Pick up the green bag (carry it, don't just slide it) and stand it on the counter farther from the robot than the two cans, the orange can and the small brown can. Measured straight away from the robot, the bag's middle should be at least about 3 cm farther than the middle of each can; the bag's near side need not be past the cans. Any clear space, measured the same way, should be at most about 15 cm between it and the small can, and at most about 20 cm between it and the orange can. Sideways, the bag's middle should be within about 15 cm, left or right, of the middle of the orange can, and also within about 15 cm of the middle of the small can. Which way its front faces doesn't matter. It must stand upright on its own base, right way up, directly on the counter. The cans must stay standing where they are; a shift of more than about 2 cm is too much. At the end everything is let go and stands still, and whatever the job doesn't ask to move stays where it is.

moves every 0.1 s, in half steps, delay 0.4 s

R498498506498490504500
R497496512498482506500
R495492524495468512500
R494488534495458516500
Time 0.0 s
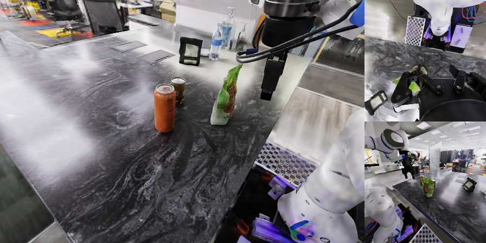C541 R558557348521597508455517412088e647501283

R494488544495452520500
R493488548495450520500
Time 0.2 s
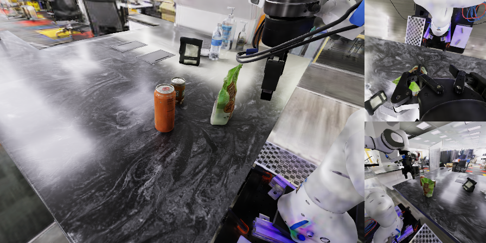C541 R558557348521597508456517412088e647501283

R493490550495450520500
R493492552495450520500
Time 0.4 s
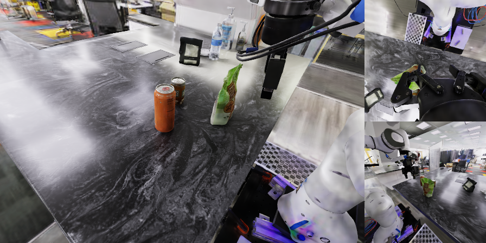C541 R557557349518598508462514408088e648501284

R491492554495450520500
R491492556495448520500
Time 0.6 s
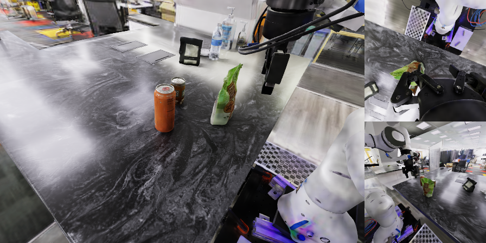C541 R556556352513599507473511404088e650502286

R489492555495448520500
R489490557495448520500
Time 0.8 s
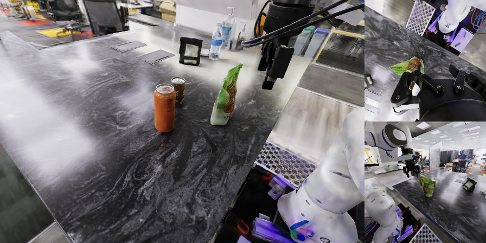C541 R556555355509599507481508402088e651502288

R487488559495448520500
R487486561497450520500
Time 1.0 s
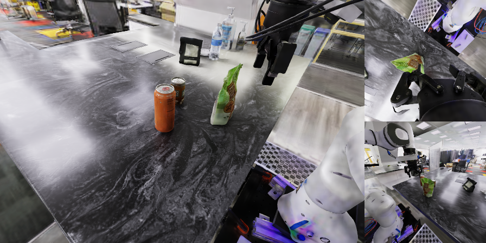C541 R555554360502600505496505400088e653502291

R485486563497450520500
R483486563495450518500
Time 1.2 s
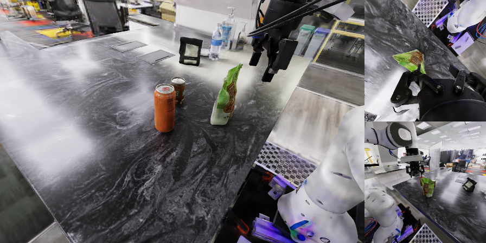C541 R555555363498600503505503400088e655502293

R482488565495450518500
R482488565495450516500
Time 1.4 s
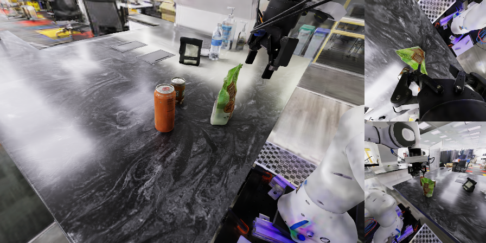C541 R554554367491600500521501402088e656503297

R482490565495450516500
R483490561497452516500
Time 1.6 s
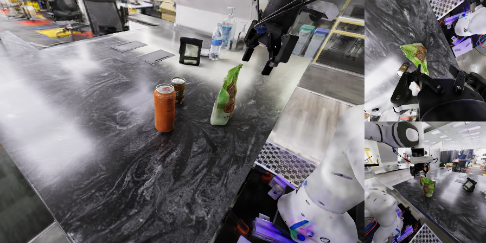C541 R554554371486599497532501405088e658503301

R483490547499464512500
R486492541499466512500
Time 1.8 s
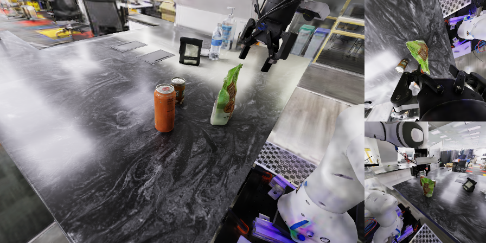C541 R553554374483598494541501409088e658503304

R486492537499468512500
R488492535497470512500
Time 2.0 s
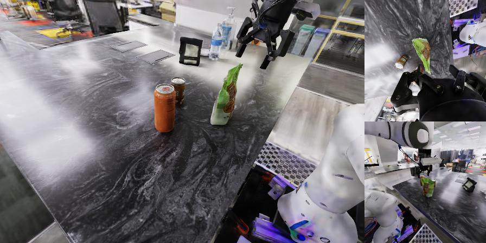C541 R552554379479597488554501416088e658502309

R490492530497476510500
R491490526497476510500
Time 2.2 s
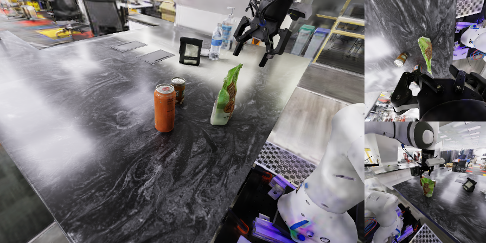C541 R552554381478597486560502420088e657502312

R491490524495474510500
R491492524495472510500
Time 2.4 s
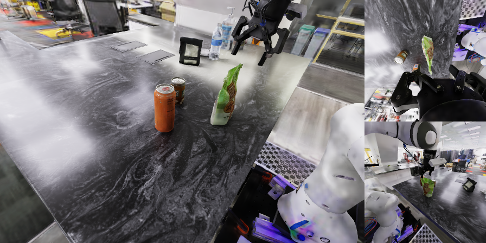C541 R551554383477596484566504425088e657502315

R493492522493474510500
R495490514494482506500
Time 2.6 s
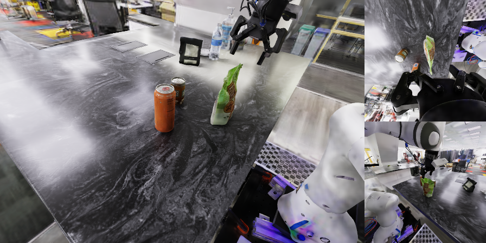C541 R551554385475595481572505430088e657502318

R496488508496490504500
R498486502496494502500
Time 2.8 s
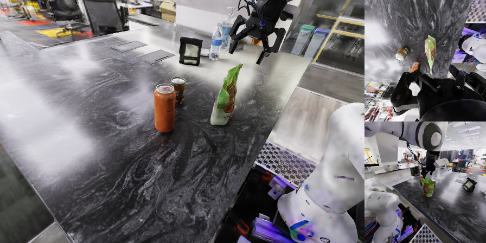C541 R550555386474595480574506434088e657502319

R498486500496494502500
R498488500496496502500
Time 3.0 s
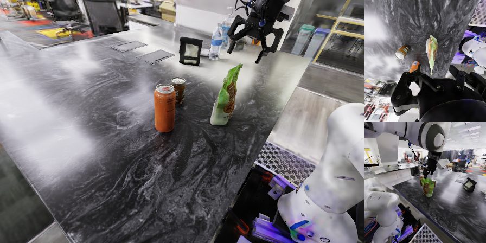C541 R550555389473594478579508439088e656502322

R498488500496496502500
R498490500
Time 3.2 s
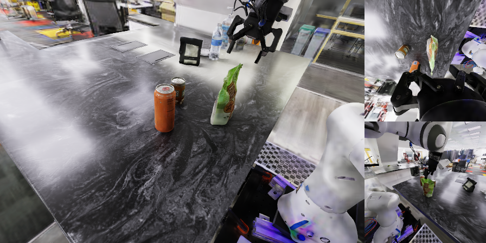C541 R550555389473594477580508440088e656502323

R498494502
hold
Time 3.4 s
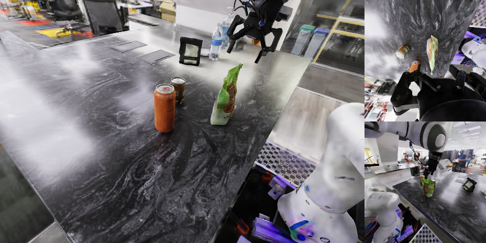C541 R550555389473594477580508441088e656502323

hold
hold
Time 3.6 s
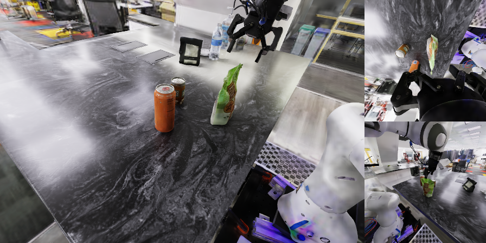C541 R549554389473593477580508441088e656502323

hold
hold
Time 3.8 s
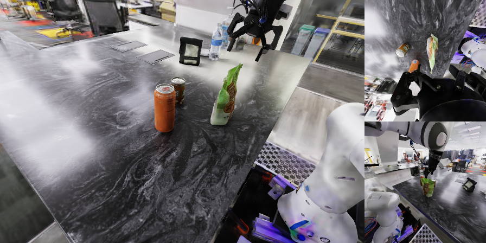C541 R549553389473593475581508442088e655501324

hold
R496514494
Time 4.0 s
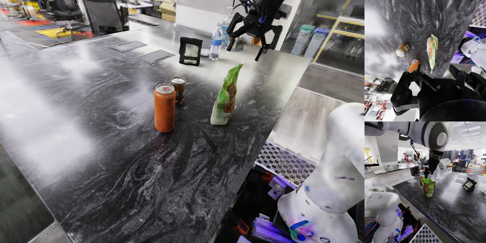C541 R549553389473593475581508442088e655501324

R493530490
R485554483500498500474
R477572479500498500473
R471584478502500502460
R469590480504500502465
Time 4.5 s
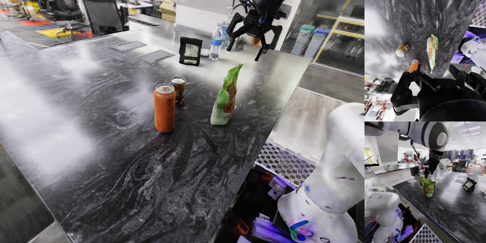C541 R549554389473593475581508442088e655501324

R479566487504500502460
R486542493506500504460
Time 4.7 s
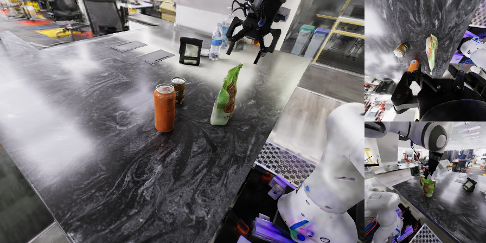C541 R549557388474593474582506442080e655501324

R492522500506502504460
R494512502506502504466
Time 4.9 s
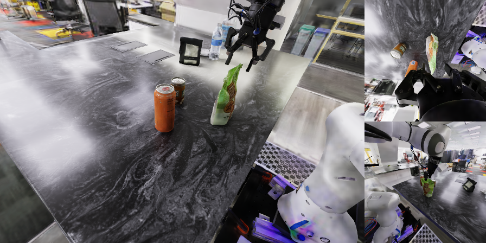C541 R547561387475593473582506443064e655501325

R496510502506502504475
R496510502506502504486
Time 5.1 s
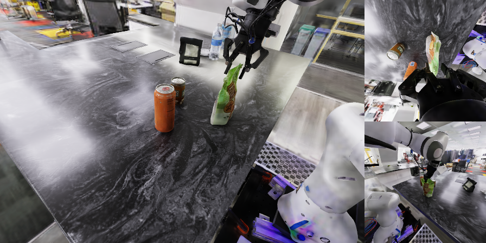C541 R546567385475593472582505443039e654501325

R500512500504500502491
R502512498504500500492
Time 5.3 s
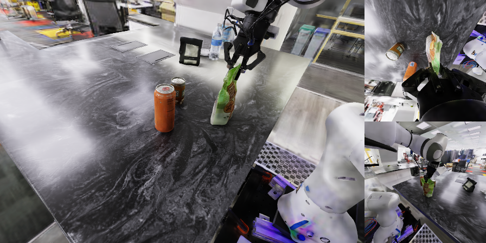C541 R545568385475593472582505443019e654501325

R504512498504500500493
R504510500
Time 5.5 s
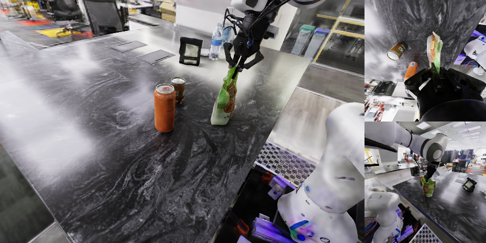C541 R545567385474593473582506443008e654501325

R502510500
R502510500
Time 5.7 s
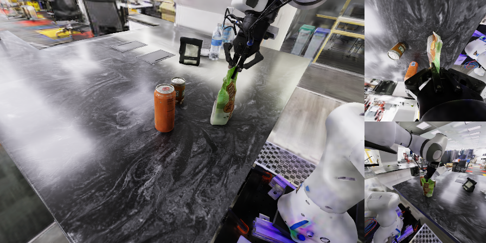C541 R544568385473593474582507443007e655501325

R502510500
R502494500
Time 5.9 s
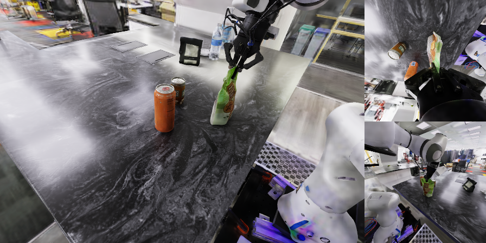C541 R544568385473593474582508443007e656502325

R502478500
R502446500
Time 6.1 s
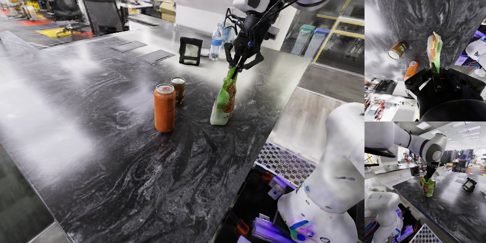C541 R544568385472593474582509443007e656502325

R502414500
R504384502
R504358504
R502348502
R498344498
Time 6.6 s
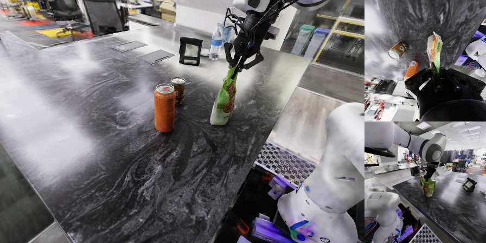C541 R544567385473593475582509444007e656502325

R494378494494502502493
R490410491492502500493
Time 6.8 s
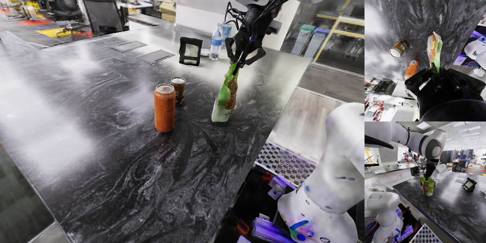C541 R545562385474593476582509444007e656502324

R491440489492500500493
R489452487492500500493
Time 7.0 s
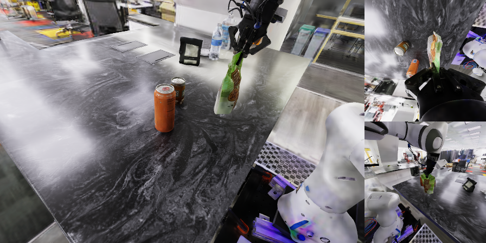C541 R545556386474594477582509444007e656501324

R489454487492500500493
R489454487492500500493
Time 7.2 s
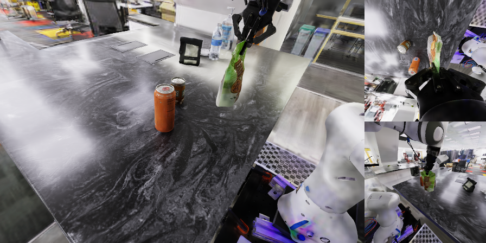C541 R546548386473594478582510443007e655501324

R490456493
R494464502
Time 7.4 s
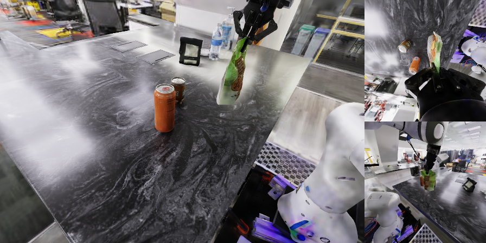C541 R546546386473594478581510443007e655501324

R498476506
R502488506
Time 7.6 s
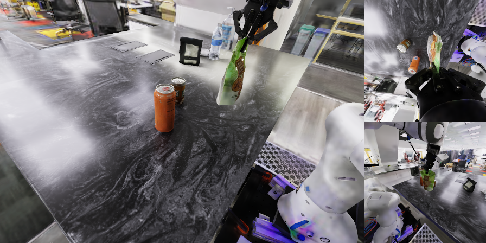C541 R546546385474593476582508443007e654501325

R502496502
hold
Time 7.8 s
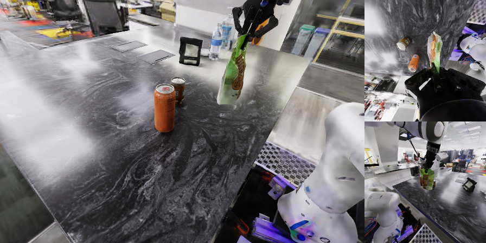C541 R545543384474593474582507443007e653500325

R502504498
R502504498
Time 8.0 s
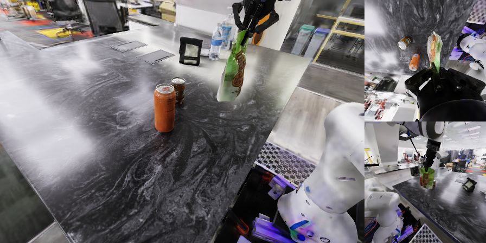C541 R544541385474593474582507443007e652499325

R502504498
R502504498
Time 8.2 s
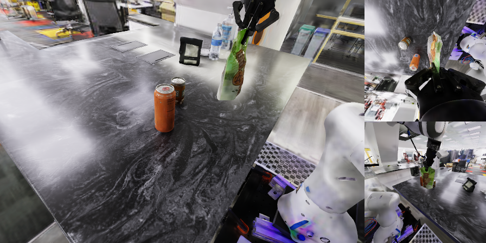C541 R544540385474593475582507443007e652499325

R502504498
R502504498
R502504498
R502504498
R479488513
R458470530
R434460542
R413456555
R403460561
R419470554
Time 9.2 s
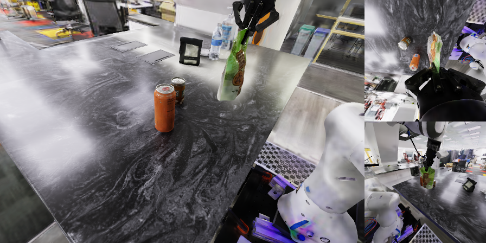C541 R544540385474593474582507443007e651499326

R417474552504498496493
R413476551506498498493
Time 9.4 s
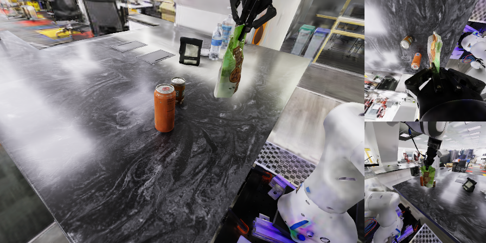C541 R541538387472592474581508442007e648498327

R405476553506496500493
R421480546506496500493
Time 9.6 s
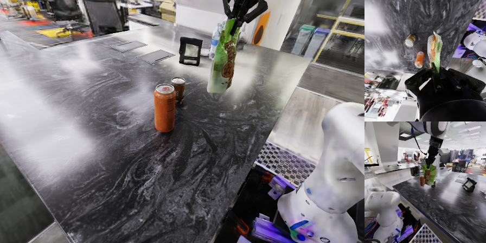C541 R536536389472592473581508442007e644496330

R416482543508498498493
R410482539508498498493
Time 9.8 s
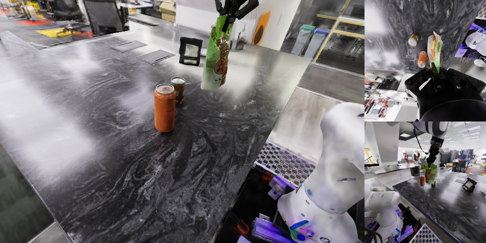C541 R531535391473592473581507441007e638494332

R400482539508498498493
R418484534508496498493
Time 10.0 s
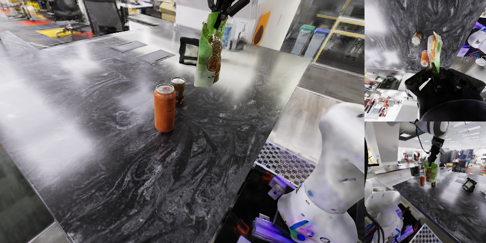C541 R523533394473592472581506441007e630491333

R416486531510496497493
R412486525510496497493
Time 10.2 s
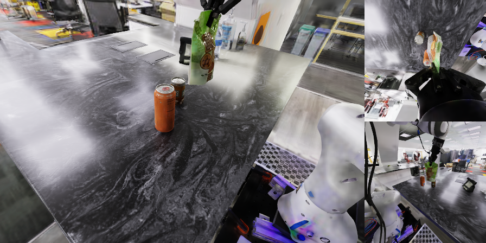C541 R519533395473592472581506441007e625490334

R407486523510496497493
R425488522514496493493
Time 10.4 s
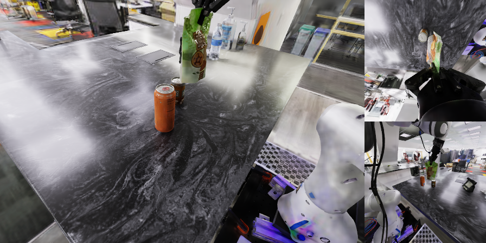C541 R511532396472591471581506441007e616489334

R421492522517496491493
R417498521517496491493
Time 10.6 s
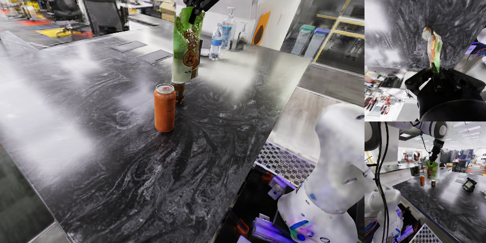C541 R505532397471591470580507441007e608488332

R411498521512498493493
R433500522512498493493
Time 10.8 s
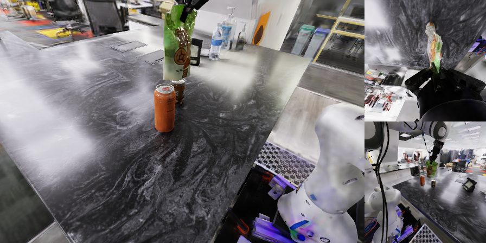C541 R499531397469590469580507441007e598488329

R433514520510496493493
R431524518508496494493
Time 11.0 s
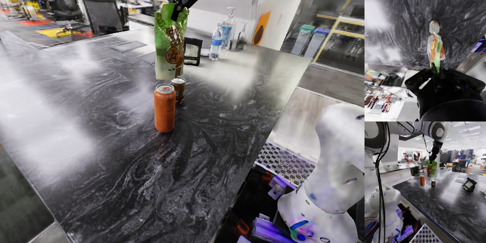C541 R492531397470591470581507441007e588490326

R439522517506496496493
R451542517506496496493
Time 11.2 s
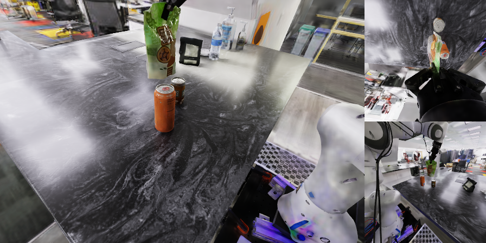C541 R486531397471591472580508441007e579492325

R461560516506498496493
R469566516506498498493
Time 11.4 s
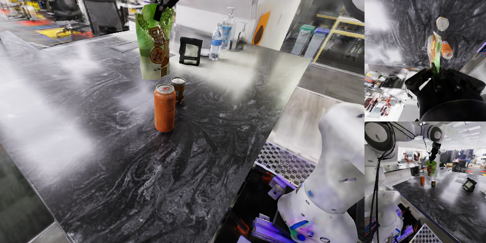C541 R480533397472592473581507441007e574495325

R473576519506498500493
R481586517506498502493
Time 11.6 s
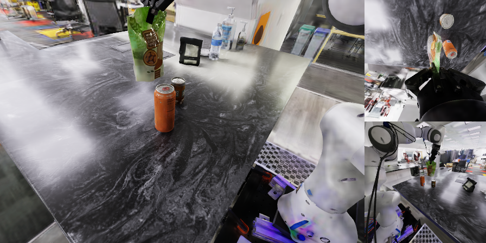C541 R475535397472592473581507442007e570497326

R487590515504498502493
R493574512504498504493
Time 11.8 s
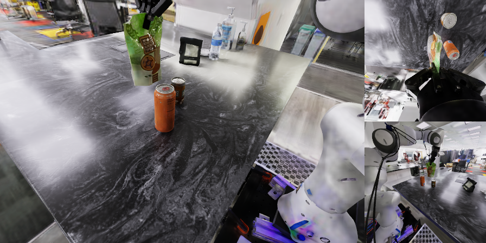C541 R473540397474593473581506442007e567499326

R498566508504498504493
R498554506504498504493
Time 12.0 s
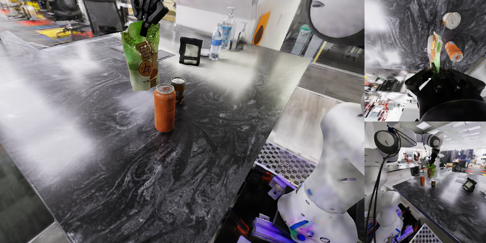C541 R471544397475593473581505442007e566499326

R500548506504496504493
R500540506504496504493
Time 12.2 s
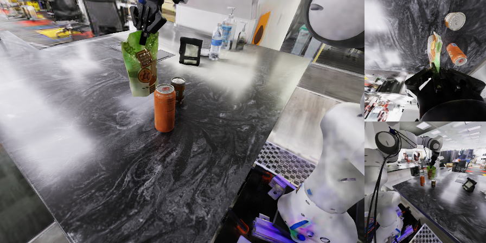C541 R470552398475593474581505442007e564500325

R500534506504496504493
R500526506506498504493
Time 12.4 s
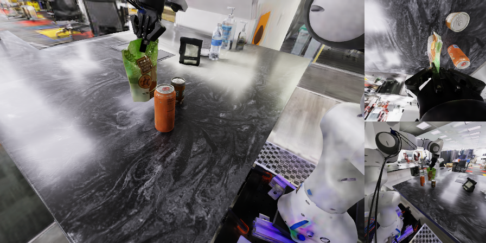C541 R470557398475593474581505441007e564500325

R500522506506498504493
R500520506504498504493
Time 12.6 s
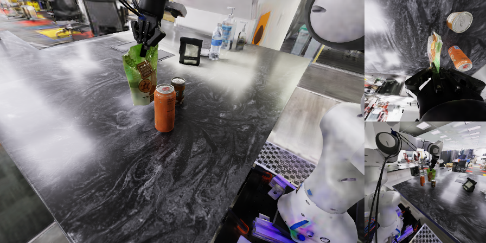C541 R470561398475593473581505442007e564500324

R502518506504496504493
R502518508504496504493
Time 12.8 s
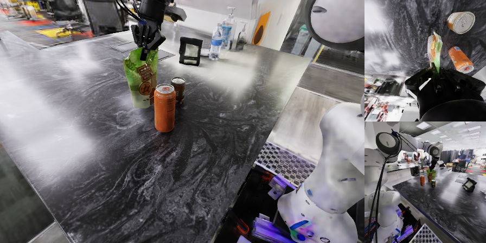C541 R470564398475593473581505442007e564500324

R500514508504496506493
R500508508504498506493
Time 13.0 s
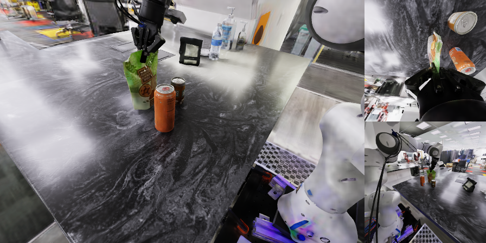C541 R469566398475593474581505441007e564500324

R500508508504498504493
R502508506504498504493
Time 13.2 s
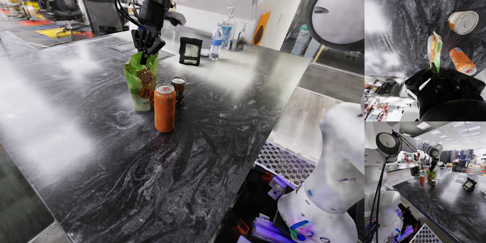C541 R470567398476593474581505442007e564500323

R502508506504498504493
R502508506504498504493
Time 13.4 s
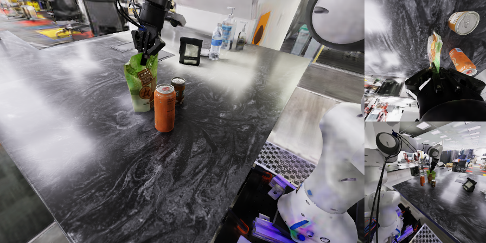C541 R470567398475593474581505442007e564500323

R504508504
R504506502
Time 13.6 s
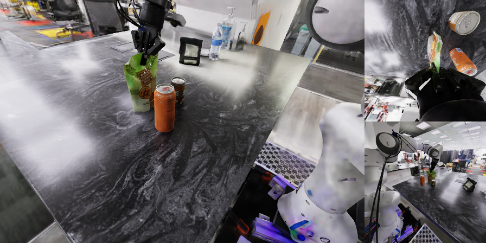C541 R469567398475593474581505442007e564500323

R504506502
R504506500
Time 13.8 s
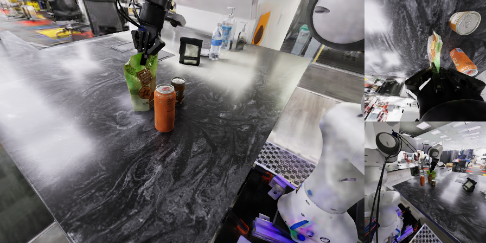C541 R469567398474593474581506442007e564500323

R502506500
R502506500
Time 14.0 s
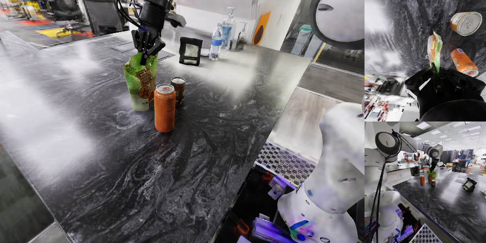C541 R469568399473593475581508442007e564500323

R502506500
R504506500
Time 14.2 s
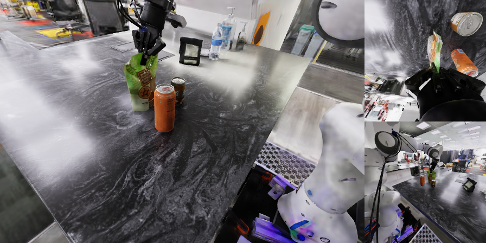C541 R469568399472593475581508442007e565500323

R504506500
R504506500
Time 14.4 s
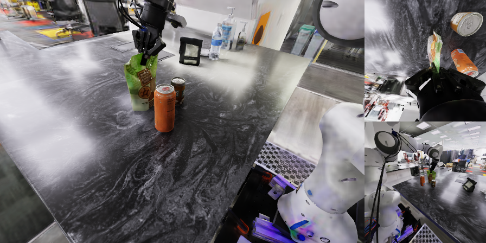C541 R469568399472593475581509442007e565499323

R504506500
R504506502
R504506502
R504506502500500496533
R504506502500500496533
R502504500500500498531
R496494502500500502521
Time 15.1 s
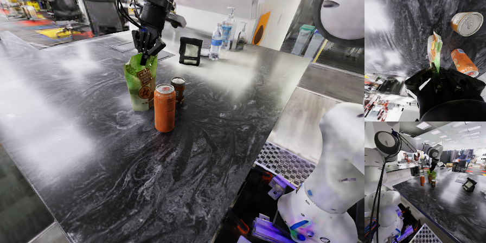C541 R469568399472593475581509442007e565499323

R494486504500500502512
R494486504
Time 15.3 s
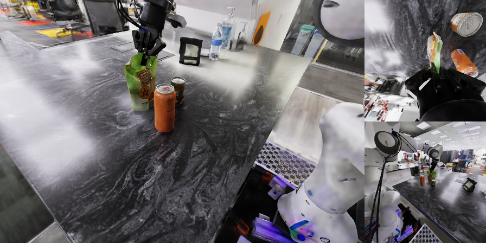C541 R470568399473593475582508443013e565499323

R494486504
R496486504
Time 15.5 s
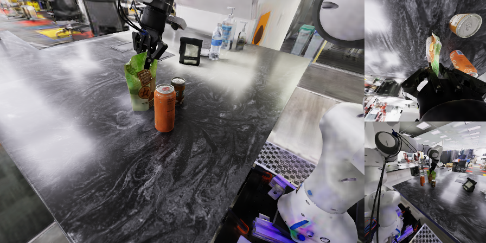C541 R470570398475593475582507443033e565500323

R498490504
R498492502
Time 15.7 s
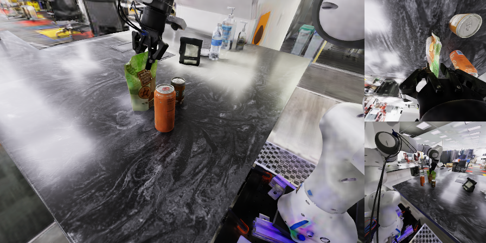C541 R470570398475594475582507443040e565500323

hold
hold
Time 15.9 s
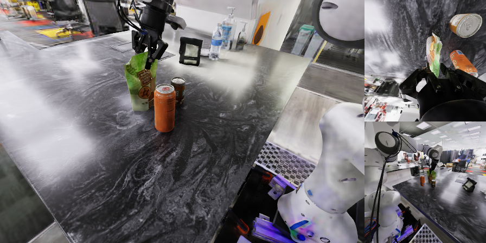C541 R470569399475594475582507443040e565500323

R500500496
R504482500498500500540
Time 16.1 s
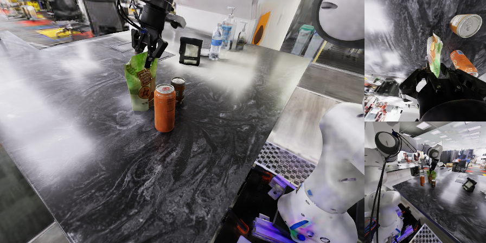C541 R470569399474594476582508443040e565500323

R510464507498500500540
R519430519500502500540
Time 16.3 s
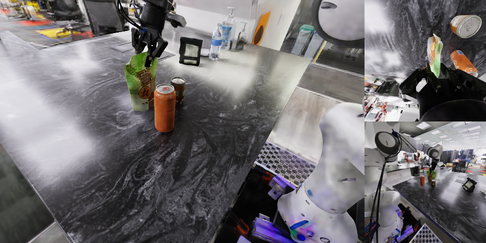C541 R470568399474594476582508443040e565500323

R529402526500502500535
R536382530500502500526
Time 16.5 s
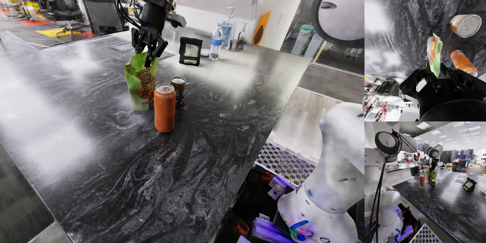C541 R470568399474593475582508443041e565500324

R542374532500502498517
R533410524502502496507
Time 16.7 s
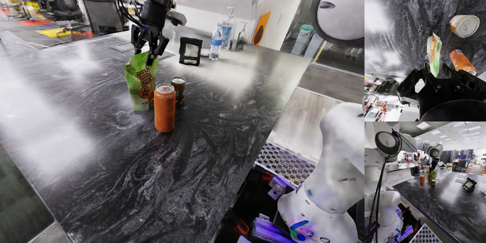C541 R470566400474593475582508443057e565500324

R519452515
R506488504502500494500
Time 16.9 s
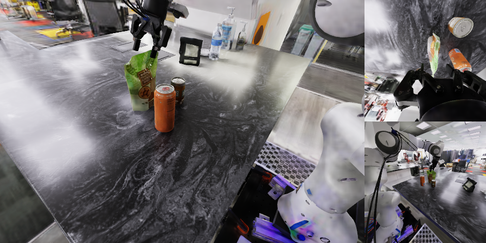C541 R472559402473593474582508443076e566499326

R500508498502500494500
R500512500502502494500
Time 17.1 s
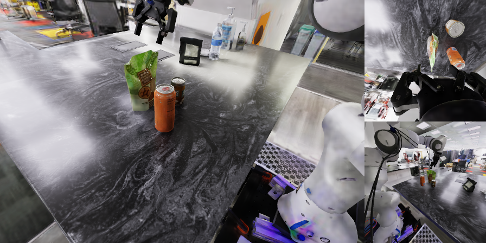C541 R475549404472592474582509443089e567499328

R502510502502502494500
R502508504502502494500
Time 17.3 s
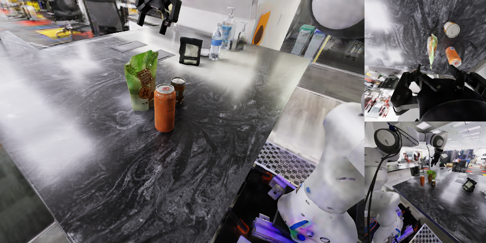C541 R476544405471592474582509443088e568499329

R502504506
R502502506
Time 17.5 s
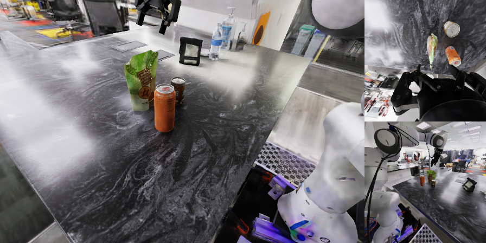C541 R476544405471592474582509443088e568499329

hold
hold
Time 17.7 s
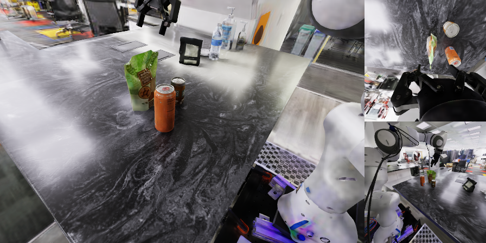C541 R476545405473593474582508443088e568499329

hold
hold
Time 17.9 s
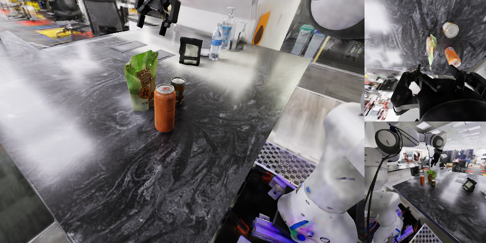C541 R476545405474593474582507443088e568499330

hold
hold
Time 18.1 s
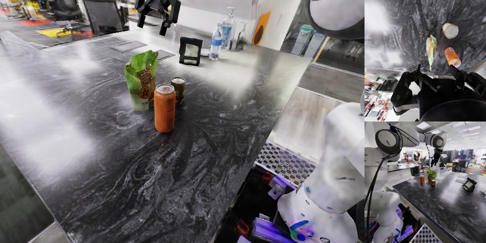C541 R476545405474593475582507443088e568499330

hold
hold
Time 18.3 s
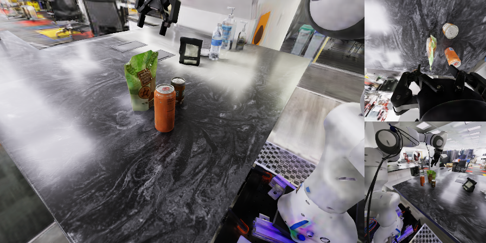C541 R476545405474593475582507443088e568499330

hold
hold
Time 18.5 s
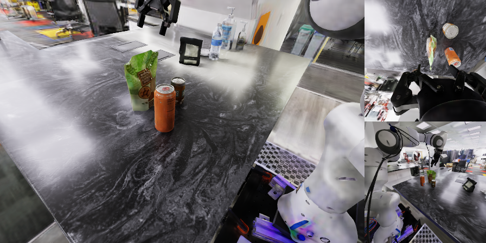C541 R476545405474593475582507443088e568499330

hold
hold
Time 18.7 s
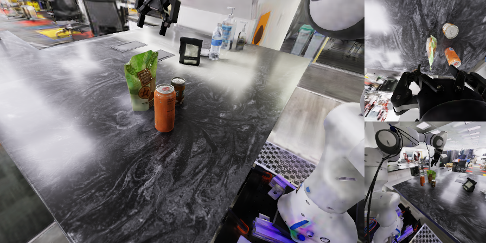C541 R476545405474593475582507443088e568499330

hold
hold
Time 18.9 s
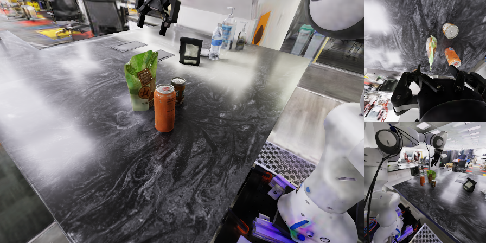C541 R476545405474593475582507443088e568499330

hold
hold
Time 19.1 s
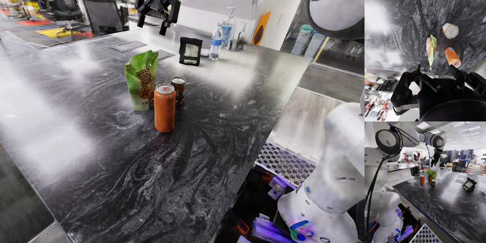C541 R476545405474593475582507443088e568499330

done
